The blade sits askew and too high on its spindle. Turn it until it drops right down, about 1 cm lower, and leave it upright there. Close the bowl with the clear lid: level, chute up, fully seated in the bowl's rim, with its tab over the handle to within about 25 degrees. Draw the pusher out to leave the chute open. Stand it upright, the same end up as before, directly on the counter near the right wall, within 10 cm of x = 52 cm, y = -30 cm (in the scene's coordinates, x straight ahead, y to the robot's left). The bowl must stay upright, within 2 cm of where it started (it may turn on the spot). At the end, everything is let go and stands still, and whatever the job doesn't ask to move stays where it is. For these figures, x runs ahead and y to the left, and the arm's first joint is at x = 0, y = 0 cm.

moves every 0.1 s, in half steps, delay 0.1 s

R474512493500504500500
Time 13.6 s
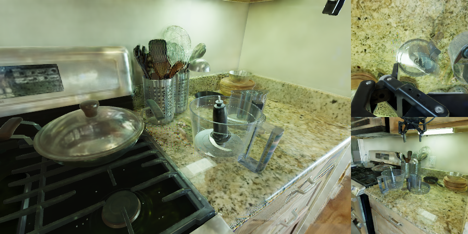C528 R601496382492599509428501430088e642428261

R446524485497506499500
R422534478497508499500
R431530483497508499500
R426532482498508501500
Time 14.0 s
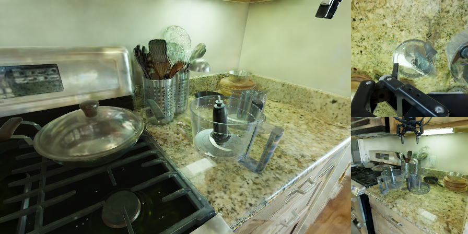C528 R593500379494600507427501432088e641428261

R424532483498510501500
R416536480498512501500
R431528485498510501500
R429530483498510501500
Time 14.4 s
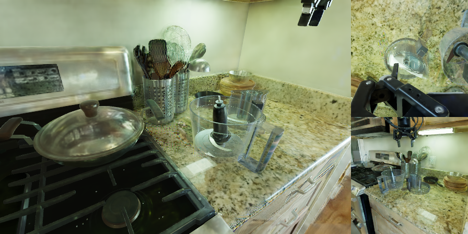C528 R584504376496600506425501434088e638427263

R426532482499512503500
R416536480499512503500
R431530483499510503500
R428530482498510501500
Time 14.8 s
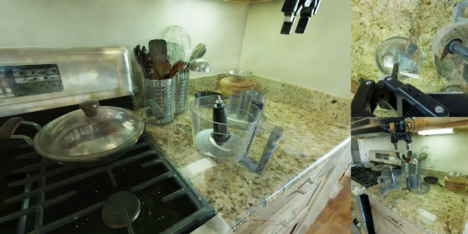C528 R572509373497600505422501438088e635427266

R425532480498510501500
R414534479498512501500
R429526483498510501500
R428528486498510501500
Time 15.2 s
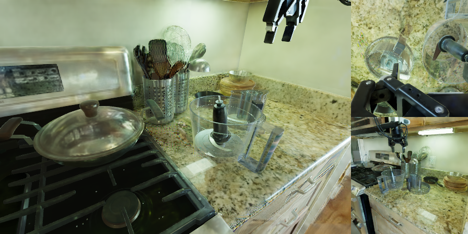C528 R562514369498600504419501441088e632427269

R424530488496512501500
R412534486496512501500
R427526490496510501500
R425534491496510501500
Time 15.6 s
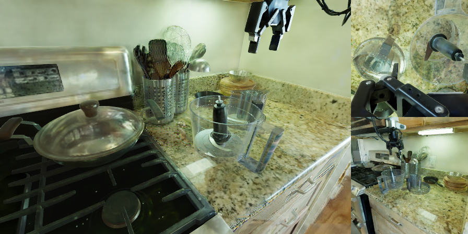C528 R553520366499600503417501444088e628427273

R425540491496512501500
R420544489496512501500
R432538491496510501500
R439536494498508501500
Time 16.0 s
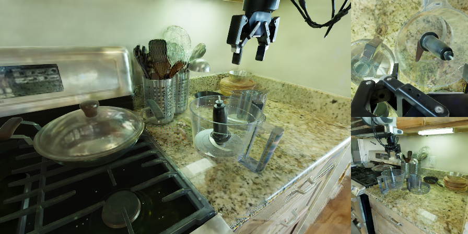C528 R544527364500600502415501448088e624428277

R449532497498508501500
R454528499498508501500
R461524499498508501500
R466518501500506500500
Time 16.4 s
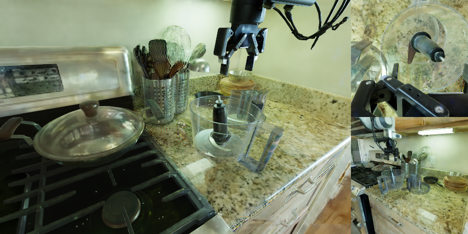C528 R538532362500600500413500451088e620429281

R468514502
R473512502
R475510503500504500500
R475510503
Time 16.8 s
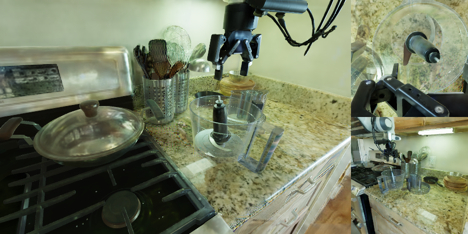C528 R536534362500600500412500452088e619429283

R475510503
R478506505
R483502505
R485498506
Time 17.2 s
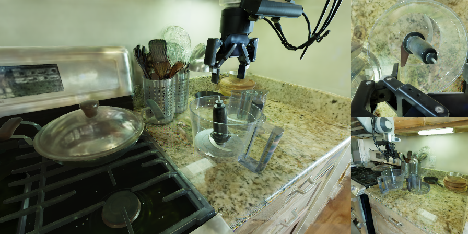C528 R534536361500600499412499452088e617430284

R487496505
R489496504
R491498504
R495500504
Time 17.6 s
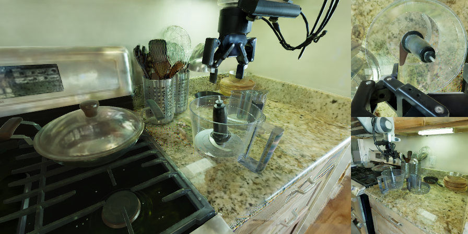C528 R533536361500600499412499453088e617430285

R500500504
hold
hold
hold
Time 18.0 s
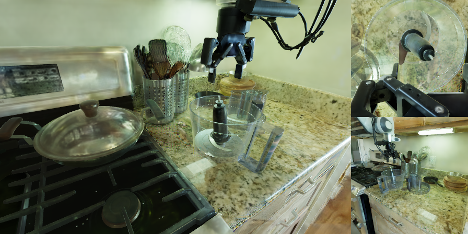C528 R532536362500600500412500453088e617430285

hold
R496530500501500497478
R491560499502498495478
R488572496502496495480
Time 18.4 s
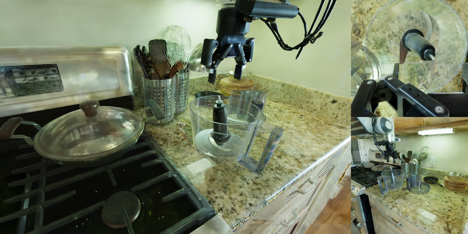C528 R532538362501600501412501453076e615431287

R494588496506498487491
R503588497510498481500
R507566495509500484500
R507558495509500484500
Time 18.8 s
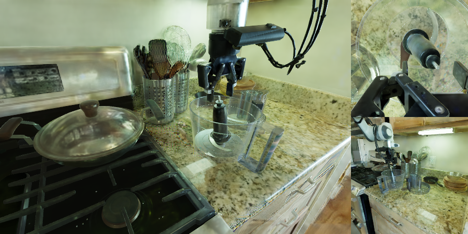C528 R531549363508600504413509452066e611433291

R507548497509500485500
R509544501509500485500
R506540500507500486500
R504526500505500491500
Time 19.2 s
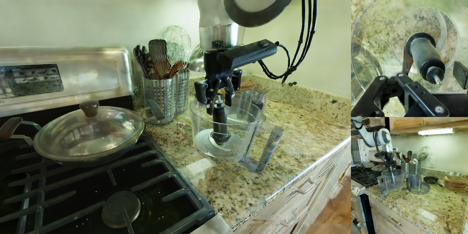C528 R532557362516598509414518452066e607435294

R503514501502500495481
R503502503499502498481
R503498503500502500483
R505496502500500500494
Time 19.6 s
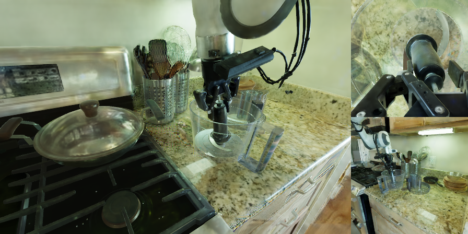C528 R532559362518598510414521453047e605436295

R505498502
R504498500
R504498500
R504498499
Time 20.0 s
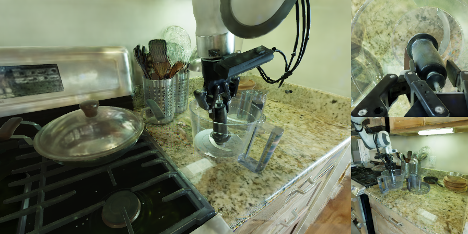C528 R532559363518598510414521453048e605436295

hold
hold
hold
R503498497500500500460
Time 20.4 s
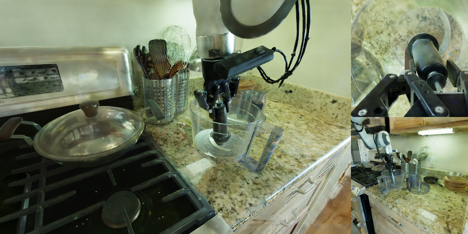C528 R532559363519598510414521453048e605436295

R504498499500500500460
R504498499500500500460
R501500497498500501460
R501500497498500501460
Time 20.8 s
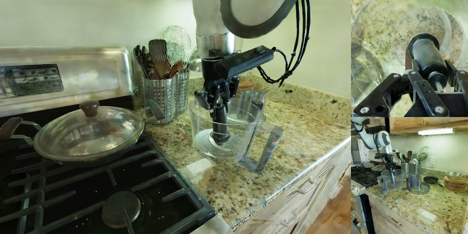C528 R532559363519598511414521453040e605436295

R501500497498500501460
hold
hold
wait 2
R504498500497488503490
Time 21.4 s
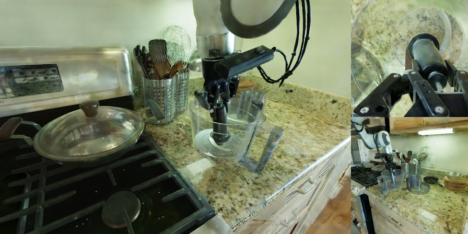C528 R532559363518598510414521453040e606436295

R510498503493476505490
R510496504492468507490
R514496507491464510490
R516496509492462512490
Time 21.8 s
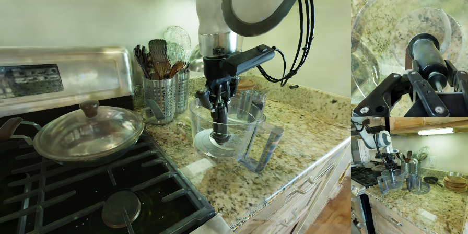C528 R533559363516598508420518443040e606436295

R516496509492460512490
R516496507492460512490
R516496507492460512490
R513496506492460512490
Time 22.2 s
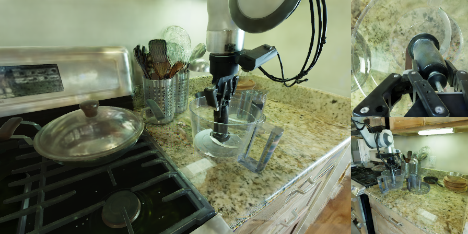C528 R534559364509599505433510427040e609434294

R512496504494460511490
R506498500494460511490
R504498499494460511490
R501498497495432509490
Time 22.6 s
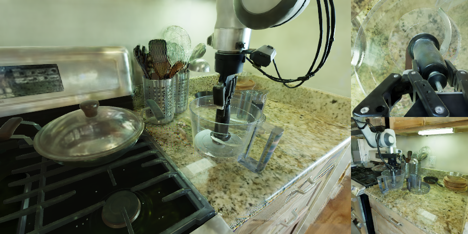C528 R535559365503600501449502414040e611434294

R499498496498404505490
R497498497500386504490
R497496497501382504490
R497496499501390504490
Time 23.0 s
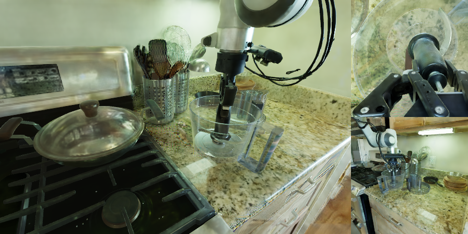C528 R536559364501600499502499400040e611434294

R497496499501398502490
R497496499501430502490
R497496499501460502490
R498496501503482501490
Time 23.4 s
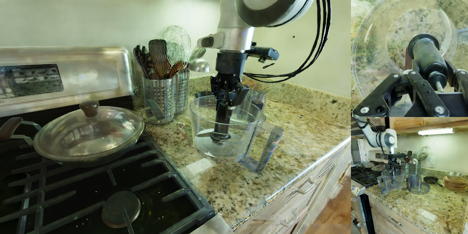C528 R536559364501600499540498408040e612434295

R498496501503492501490
R498496501
R498496501
hold
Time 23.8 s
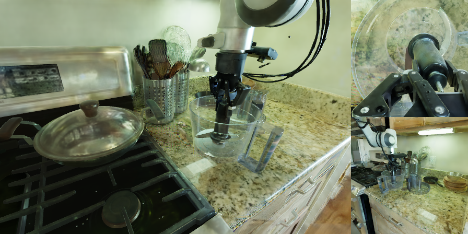C528 R535559364501600499545498411040e612434295

hold
R501498504
R501498504
R503498503
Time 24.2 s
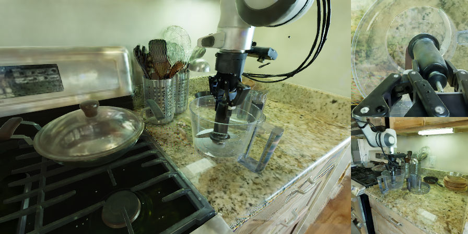C528 R535559364500600499545499411040e612434295

hold
hold
hold
hold
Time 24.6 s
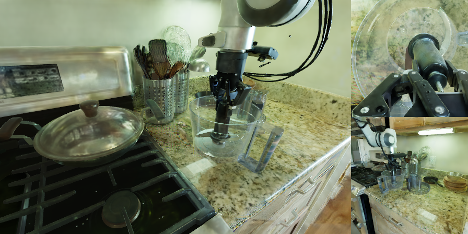C528 R536558364500600500546500411040e612433294

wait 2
R501504502
R501506502500498500490
R499510503500494500490
R497512503500488500490
R495514504498482501490
R495516504498494501490
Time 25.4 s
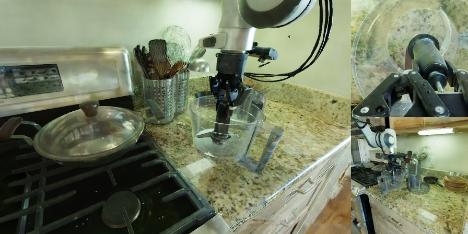C528 R536559364501600500549500413040e612433294

R494518507498506501490
R495520504498518501490
R497522503498526501490
R500524500498516501490
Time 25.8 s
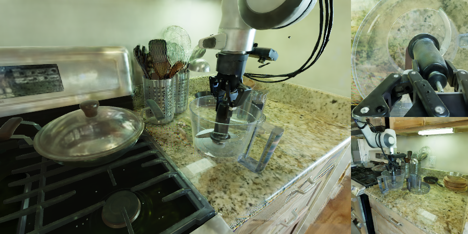C528 R536559364500600501546501411040e612433294

R502528499497502499490
R503528497497486499490
R504526499497476499490
R502524499497488499490
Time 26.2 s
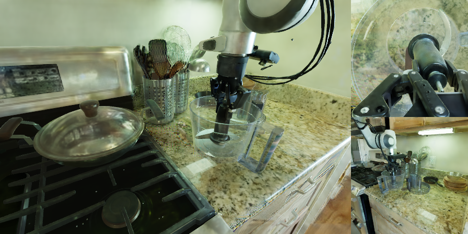C528 R536561364500600501545501411040e612434295

R500524500496502500490
R499526503496510500490
R497526503496514500490
R497526503496508500490
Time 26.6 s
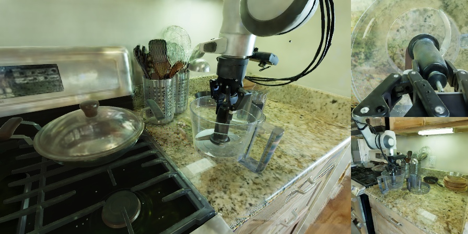C528 R536562364499600501546501411040e612434295

R497526503496500500490
R499526503
R499528503
R499532503
R499534503
R500500500500500500490
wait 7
R500500500497500499525
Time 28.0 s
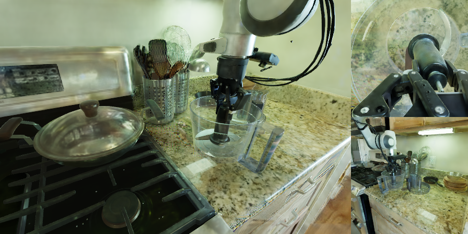C528 R536562364499600501544501410040e612434295

R500500500495500498525
R500454500496500500525
R499408498496500500519
R508370503496506500509
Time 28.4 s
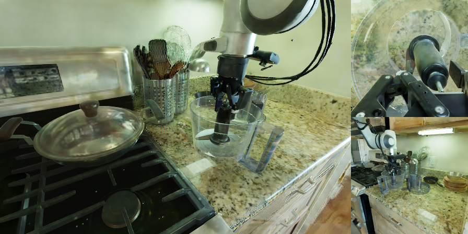C528 R536560364500600502544501410061e613433293

R516350507496514500500
R541390520496516500500
R558436533494518500500
R571480543493518499500
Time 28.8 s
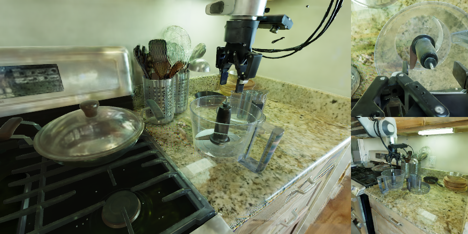C528 R541538368500600504537503407066e618430286

R554504532491514499500
R554514532491512499500
R557516533492512501500
R568518540492512501500
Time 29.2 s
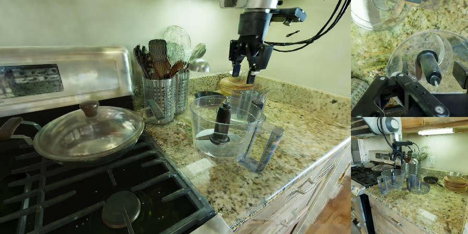C528 R551537375501600503529503404066e621429285

R553516530492508501500
R554518532492510501500
R555518534493512503500
R558522537493512503500
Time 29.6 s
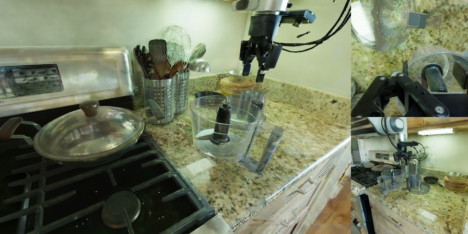C528 R560538381501600503524502403066e622429286

R549522532494508502500
R534536525494508502500
R517546517494508502500
R508552514495508504500
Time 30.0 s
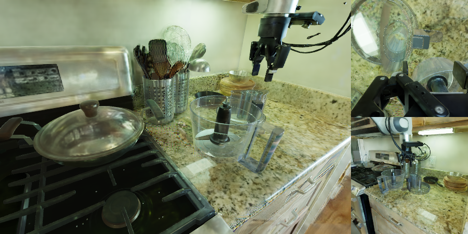C528 R568539385501600502518501402066e623429287

R505552513495508504500
R505548513497508503500
R503540512497508503500
R500536511497508503500
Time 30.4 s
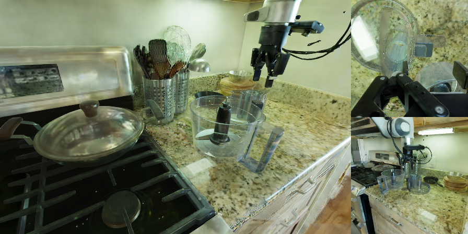C528 R570544387501600501516501401066e623430289

R500534511496508501500
R502534510496508501500
R502534510496508501500
R499530509497506503500
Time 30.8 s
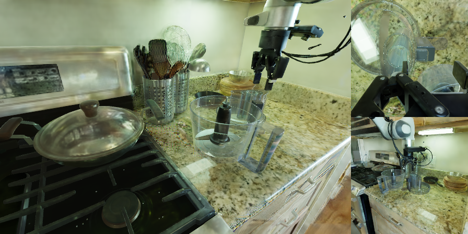C528 R572547387501600501513501401066e622430291

R497524508
R496520506
R493518505
R493518505
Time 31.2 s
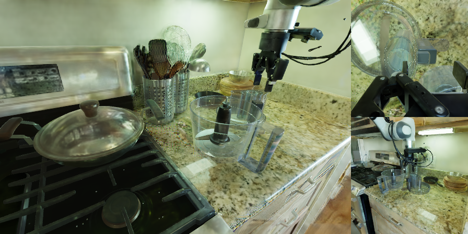C528 R572548388501600501512501401066e622431292

R493518503
R494516502
R494512502
R494506502
R494500502
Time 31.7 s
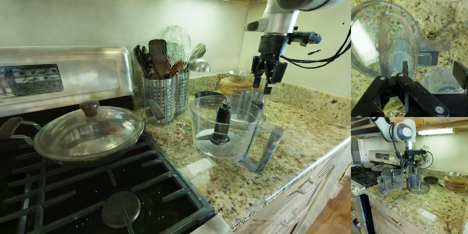C528 R572550388500600500511500401066e622431293

R494496502
R496494501
R499494503
R501496502
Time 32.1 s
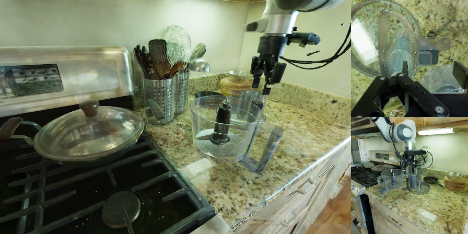C528 R571550388500600500511500401066e621431293

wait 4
R500506500
R501512502
R501518502499498498500
R500522504
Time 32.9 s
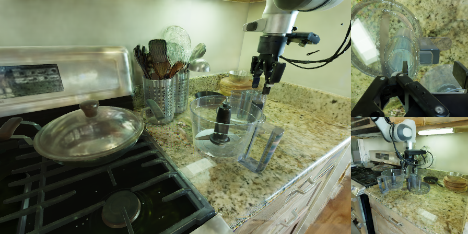C528 R571550388500600500511500401066e621431293

R500518504
R499518507
R499518509
R499518509
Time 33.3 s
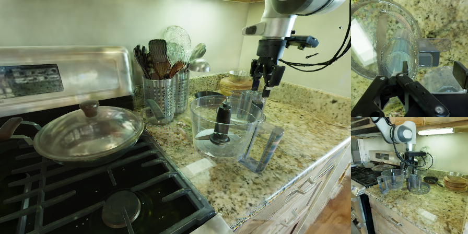C528 R571553388500600499511499401066e621432295

R499520509
R501522508
R500520506
R500522506
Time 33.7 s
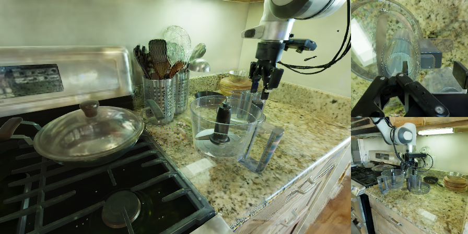C528 R571555388500600498511498401066e620432296

R502522506
R502520506
R504520505
R503522503
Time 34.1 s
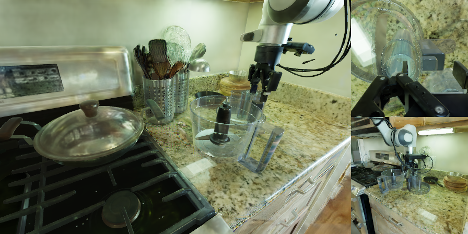C528 R571557389500600498511498401066e620433298

R503520503
R505522502
R505524502
R505520502
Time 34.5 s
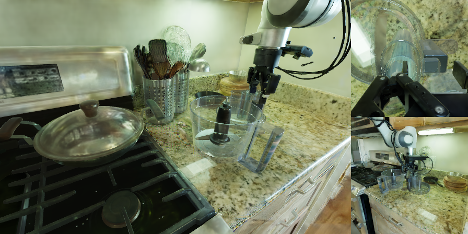C528 R570560389499600498511498401066e619434299

R506522500
R506522500
R506518500
R508514499
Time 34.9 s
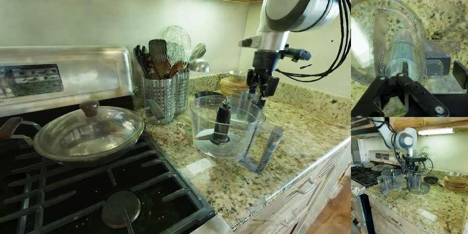C528 R570562389499600498511498401066e619434300

R508510499
R508506499
R508506499504496499460
R508506499504496499460
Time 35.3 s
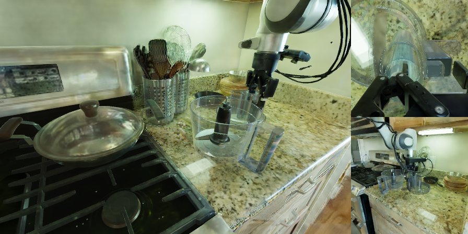C528 R570562389499600498511498401063e619434301

R508506499504496499460
R507506495501496497460
R507506495501496497460
R507506495501496497460
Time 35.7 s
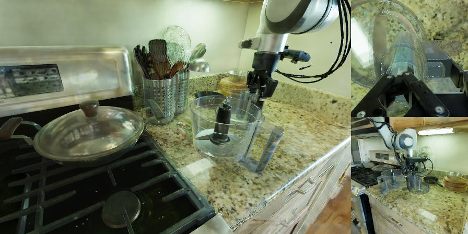C528 R570562390499600499511499401053e619434301

R507506495
R507506495
R507506495
R507506495
R507506495
R507506495
R507506495
R507506495
R507506495
R507506495
R507506495
R507506495
R508474493
R508444493
R514400488
R519356484
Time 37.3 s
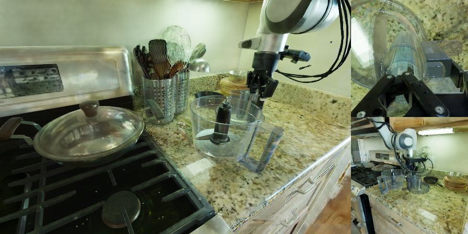C528 R571562389500600499512499401053e619434299

R521318483
R516342491
R515338490
R516338487
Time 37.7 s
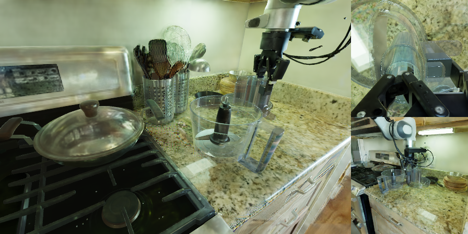C528 R574543387502600499513499401053e623430289

R516328485
R510358492
R493362473502496506490
R479368453500490506490
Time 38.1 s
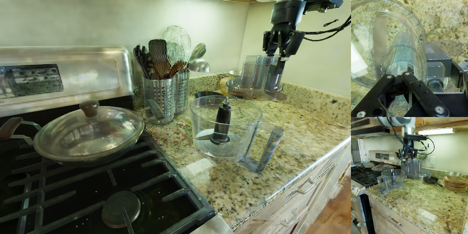C528 R576528385503600499513499401053e626428282

R458392433500480506490
R439412419500474506490
R430432412500470506490
R447450433500478506490
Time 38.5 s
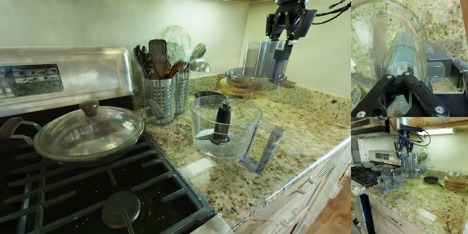C528 R571517376503600500524499403053e628427274

R453460431500478506490
R454464428499476507490
R446464418499474507490
R456462434500480506490
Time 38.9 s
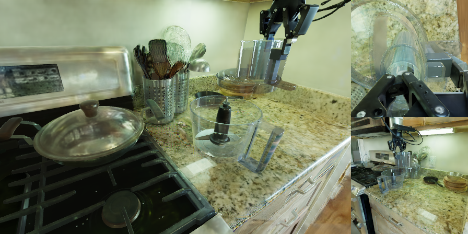C528 R565517368503600499533498406053e629427270

R452460429500478506490
R450460425500476506490
R442462415501472508490
R455462432501480508490
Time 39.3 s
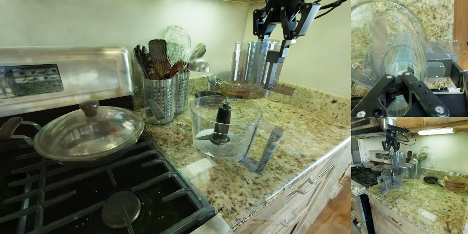C528 R558517359504600499544498410053e630427267

R459476437501482508490
R466488447501482508490
R465498451501484508490
R467494461501486508490
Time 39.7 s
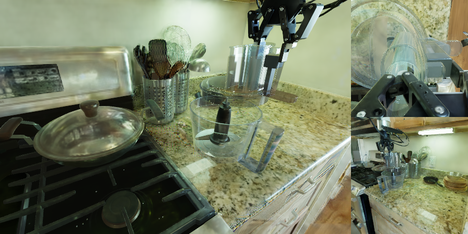C528 R553519350504600499553497415053e631427265

R472494474502492510490
R477492486502496510490
R480492493502498510490
R480490493502498510490
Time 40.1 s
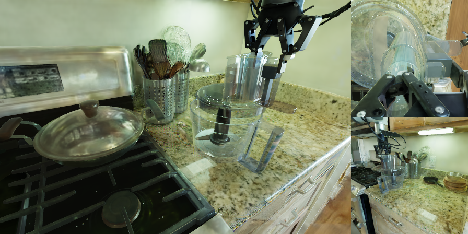C528 R552524346505600499556497417053e631427264

R478488494502498510490
R478488494502498510490
R476488494502500510490
R476488494501500508490
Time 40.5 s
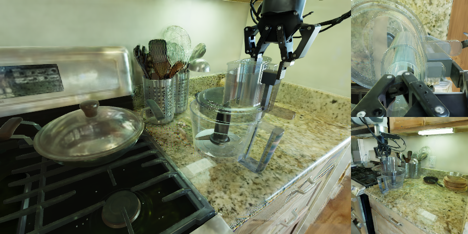C528 R552527346504600500557498418053e631427264

R478488494499500509490
R480486493499500509490
R480486493499500509490
R480486493499500507490
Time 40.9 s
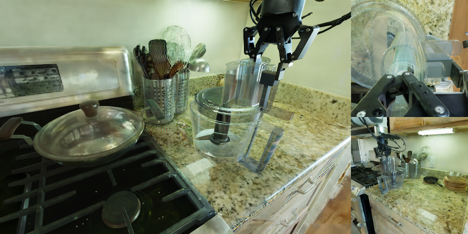C528 R551527346504600500557498418053e631427264

R480486493499500507490
R480484493499500507490
R483484494499500507490
R488484496
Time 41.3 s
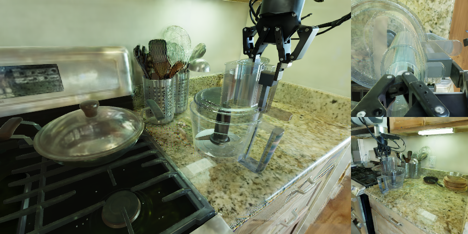C528 R550527345502600499557498418053e631427264

R492486501
R497486503
R500486504
R501486504
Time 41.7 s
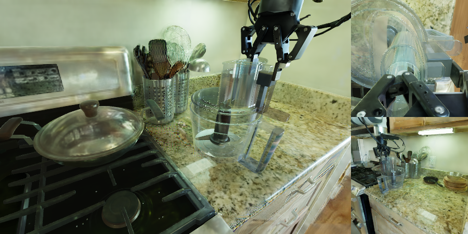C528 R549527345500600499557499418053e631427264

R501488504
R503492503
R503496501
hold
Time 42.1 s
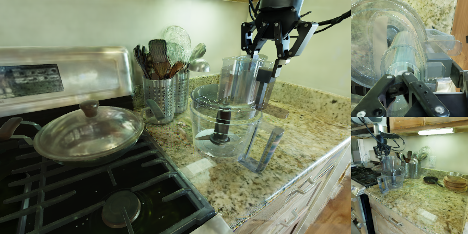C528 R549525346499600500557501418053e631427263

hold
R501502497
hold
hold
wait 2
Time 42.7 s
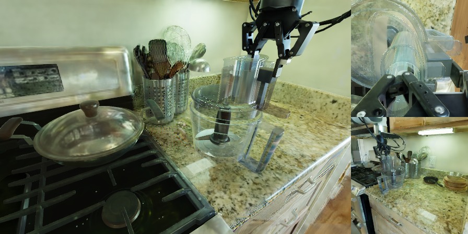C528 R549525345500600500557500418053e631427263

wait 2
R500506500
R500508500
R500512500
R500516500
R500518500
R501520502
R499522503
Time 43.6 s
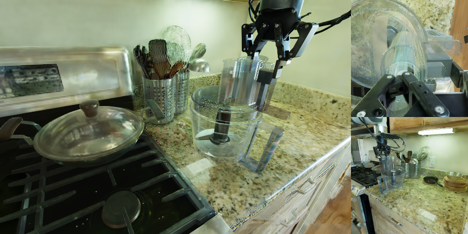C528 R549526345500600499557499418053e631427264

R499522503
R499526503
R499528503
R499530503
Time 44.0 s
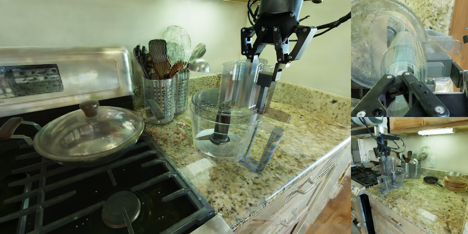C528 R549528345501600498557498418053e630427265

R499532503
R501532502
R501532502
R501532502
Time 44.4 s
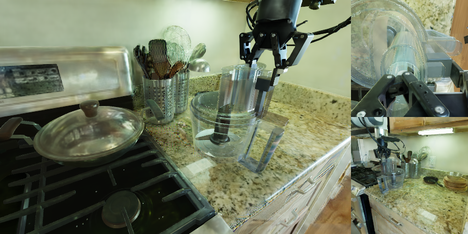C528 R549531345501600498557497418053e630427266

R501532502
R501532502
R501532502
R501528502
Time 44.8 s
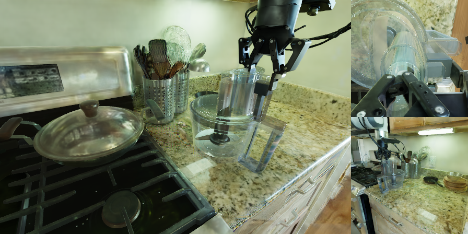C528 R549533345501600498557498418053e629427267

R501526502
R503526501
R503526501
R503526501
R503526501
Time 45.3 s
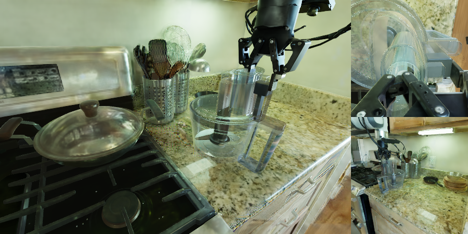C528 R549533345500600498557498418053e629427267

R502524499
R502524499
R502524499
R502524499
R502512499503500501514
R500500500503500501509
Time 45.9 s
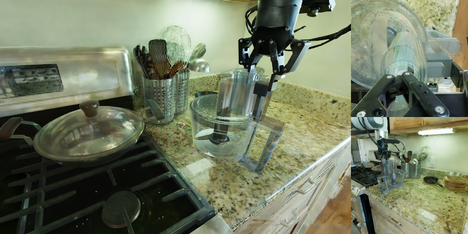C528 R549533345500600498557499418053e629427266

R500486500503500501509
R504474499
R507470495
R509470494
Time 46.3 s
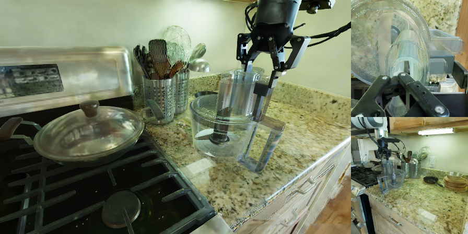C528 R547531346498600501557501418062e630427266

R507478495
R509488494496500495500
R507498497495500493500
R506504498495500493500
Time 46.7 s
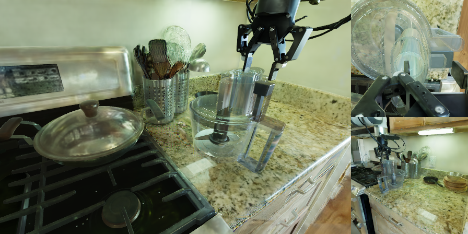C528 R547527347497600502557503418062e631427265

R507506497495500493500
R509508496495500493500
R509508496495500493500
R509508496495500493500
R509508496495500493500
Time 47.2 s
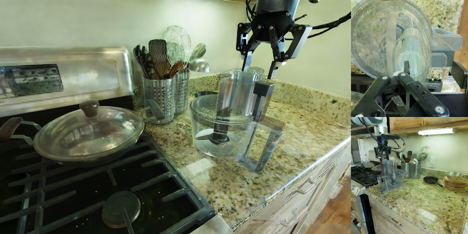C528 R547527347498600502557503418062e631427265

R508508499495500493500
R504506500
R503504503
hold
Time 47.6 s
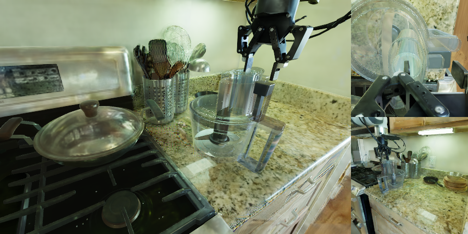C528 R547528346500600499557500418062e630427266

hold
hold
hold
hold
R502500499500502500460
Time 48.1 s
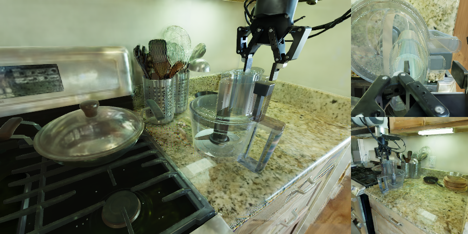C528 R547528347500600499557499418062e630427266

R502500499500502500460
R502500499501502502460
R502500499501500502460
R501500497501500502461
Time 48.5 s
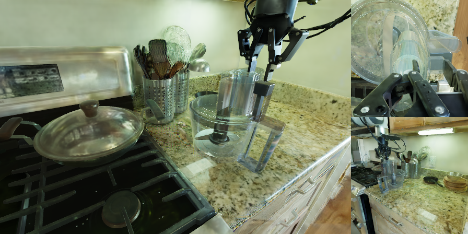C528 R548528347500600499557499418039e630427266

R501500497500500500461
R501500497500500500461
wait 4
R499484498
R499470498
R499436498
R499404498
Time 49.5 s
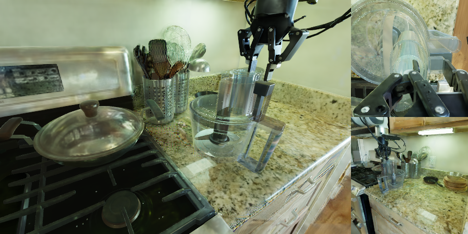C528 R548527347501600499557499418039e630427266

R498378501
R498368501503498501490
R508362510
R520360518501500502490
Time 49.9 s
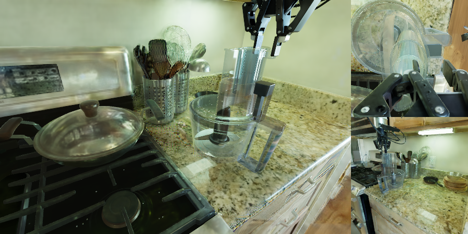C528 R548510347501600500557499418039e632427263

R543394537500502500490
R561430551
R573462563500500500490
R556482553
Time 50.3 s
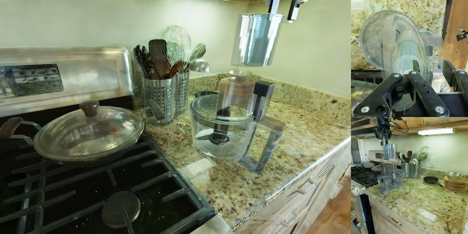C528 R556497351500600499554499416039e635427261

R558488554500498500490
R560488553503498501490
R570488560
R557488550503498501490
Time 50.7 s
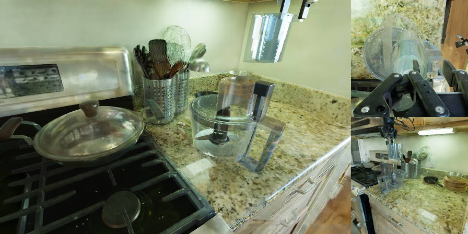C528 R564497357500600499553499415039e636427262

R561490551
R564490552502498499490
R571492558
R556492549
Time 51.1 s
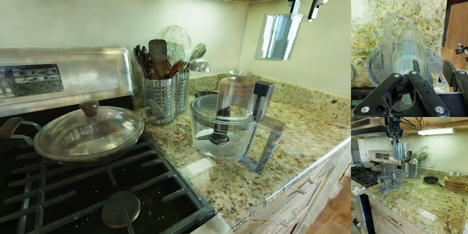C528 R574497364500600499552499414039e636427262

R558496552502498499490
R561500555502500499490
R569504565
R555504557
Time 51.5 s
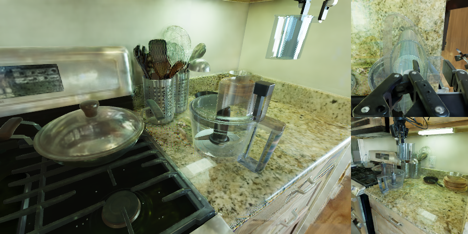C528 R585498371501600499550498413039e637427263

R555510562
R555514566503498501490
R560518575
R548514567
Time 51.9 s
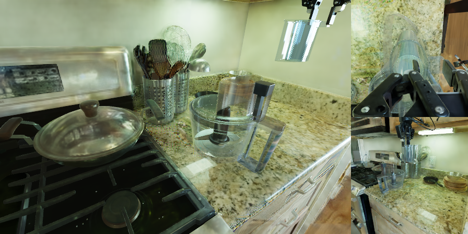C528 R593500375501600497549498413039e637427265

R551520568504498500490
R552526570
R560532573506500500490
R547526563
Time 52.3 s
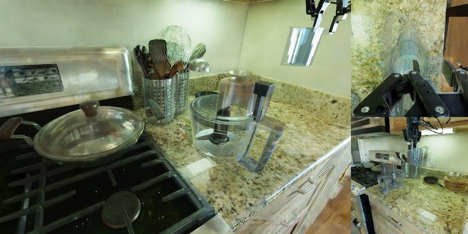C528 R602504382500600497547498412039e636427269

R548534560
R548542560
R556550564504498500490
R546544555
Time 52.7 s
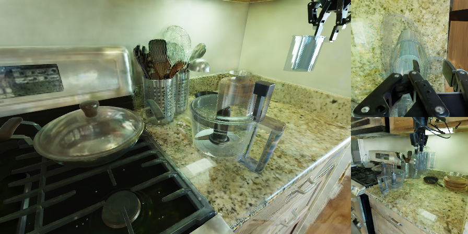C528 R610510388500600498546498411039e636427273

R548550554
R548554554504498500490
R551560557
R543548547
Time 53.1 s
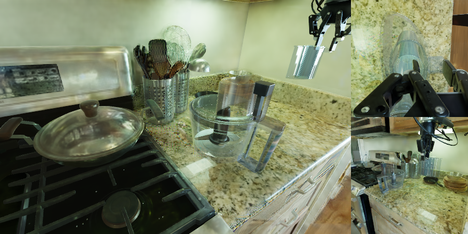C528 R617518394501600497545497411039e634427279

R543552547505500502490
R544556549
R547562552
R538552545
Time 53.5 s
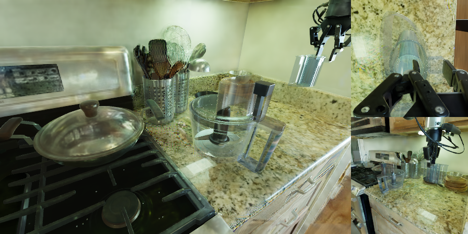C528 R626527400502600498544497410039e633428285

R533558545503500503490
R531564544
R532574547504502505490
R525560542504500505490
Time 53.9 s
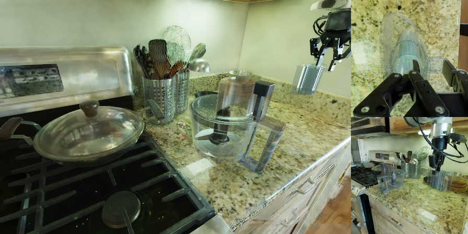C528 R631535403502600498542497410039e632430291

R524568538504500505490
R521574535504498505490
R518574534506498504490
R516580528506498504490
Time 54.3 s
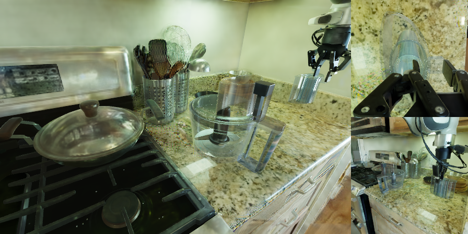C528 R635546406502600497541497409039e631432298

R512576523504498505490
R508566520504496505490
R506556519504496505490
R503542518506496504490
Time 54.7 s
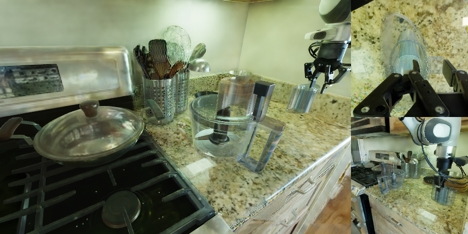C528 R637558408502600497541497409039e629435304

R502534516506498504490
R500526515506498504490
R499522513506498504490
R499518513506498504490
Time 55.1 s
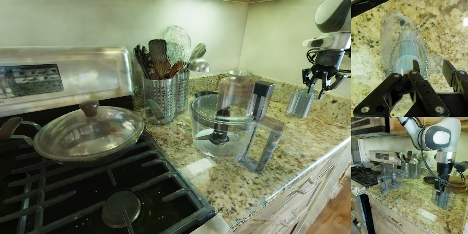C528 R637562408502600497541497409039e629436307

R498520512506498504490
R498520512504498505490
R498522512504496505490
R498516512504496505490
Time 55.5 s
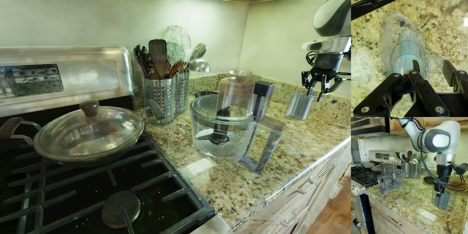C528 R637565408502600497541497409039e628437308

R498512512506498504490
R498506512506498504490
R498504512506498504490
R498504512504498505490
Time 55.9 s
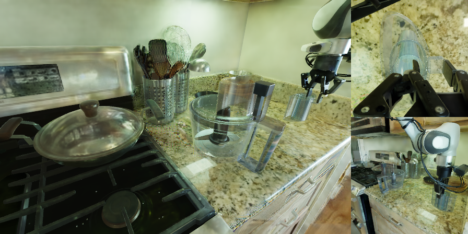C528 R637566408502600497542497409039e628437309

R498504512504498505490
R497504510
R499502507
R497502503
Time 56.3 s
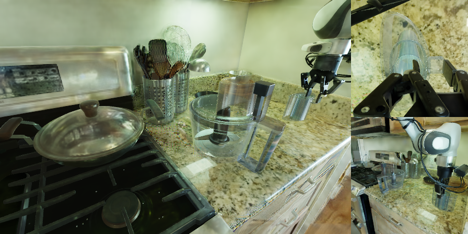C528 R637566410500600499542499409039e628437309

hold
hold
hold
hold
R500502500500500500514
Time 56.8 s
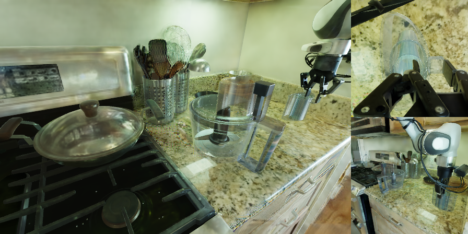C528 R637566410500600500542500409039e628437310

R500502500500500500513
R500502500500500500513
R502502499499500498507
hold
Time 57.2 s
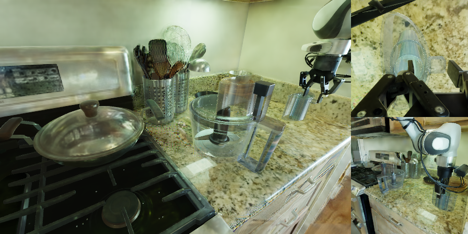C528 R637566410500600500542500409052e628437310

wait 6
R502474499
R502448499
R502402495500500500536
R505364485498502501536
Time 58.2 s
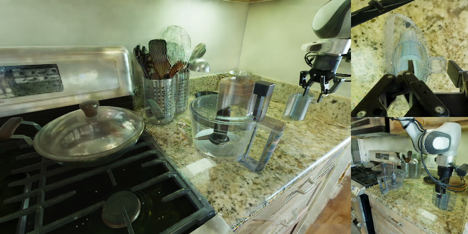C528 R637563411500600500543500410054e629436307

R517344461498502501534
R528340437498504501524
R525386440498504501515
R515432453498504501505
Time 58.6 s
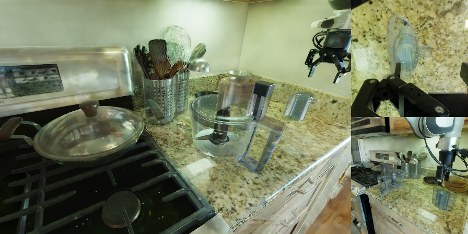C528 R639542408500600500543500410088e632432298

R507476463
R501500471
R502504478
R501500482
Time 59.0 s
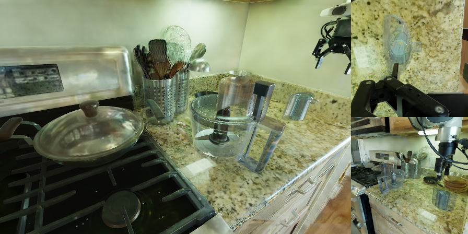C528 R640539405500600500543500410088e633430293

R501496487
R500494489
R499492492
R498494494
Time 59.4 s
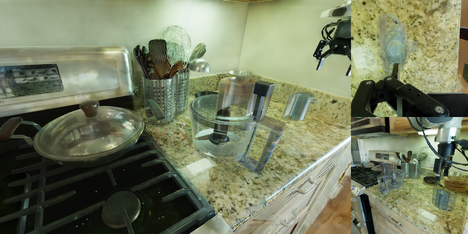C528 R640539404500600499542499409088e633430293

R499496496
hold
hold
hold
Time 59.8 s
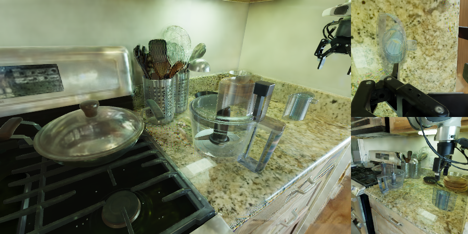C528 R640539403500600499542499409088e634430291

hold
hold
hold
hold
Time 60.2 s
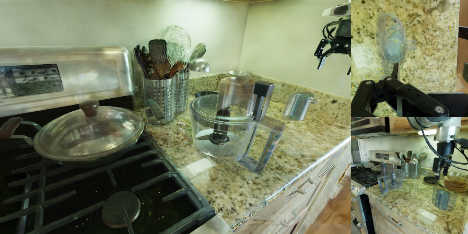C528 R640539403500600499542499409088e634430291

hold
hold
hold
hold
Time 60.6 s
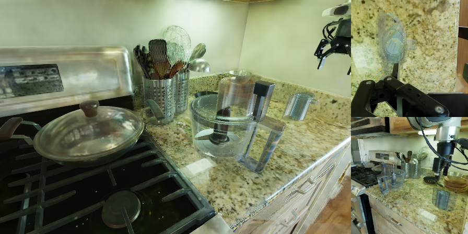C528 R640539403500600499542499409088e634430291

hold
hold
hold
hold
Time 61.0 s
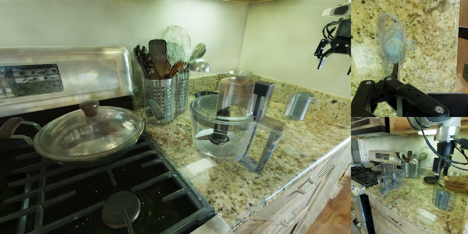C528 R640539403500600499542499409088e634430291

hold
hold
hold
hold
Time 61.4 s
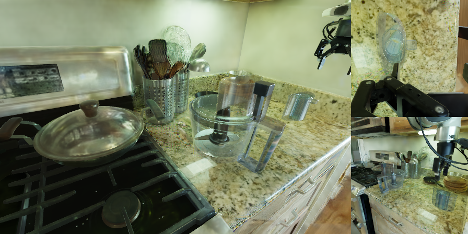C528 R640539403500600499542499409088e634430291

done
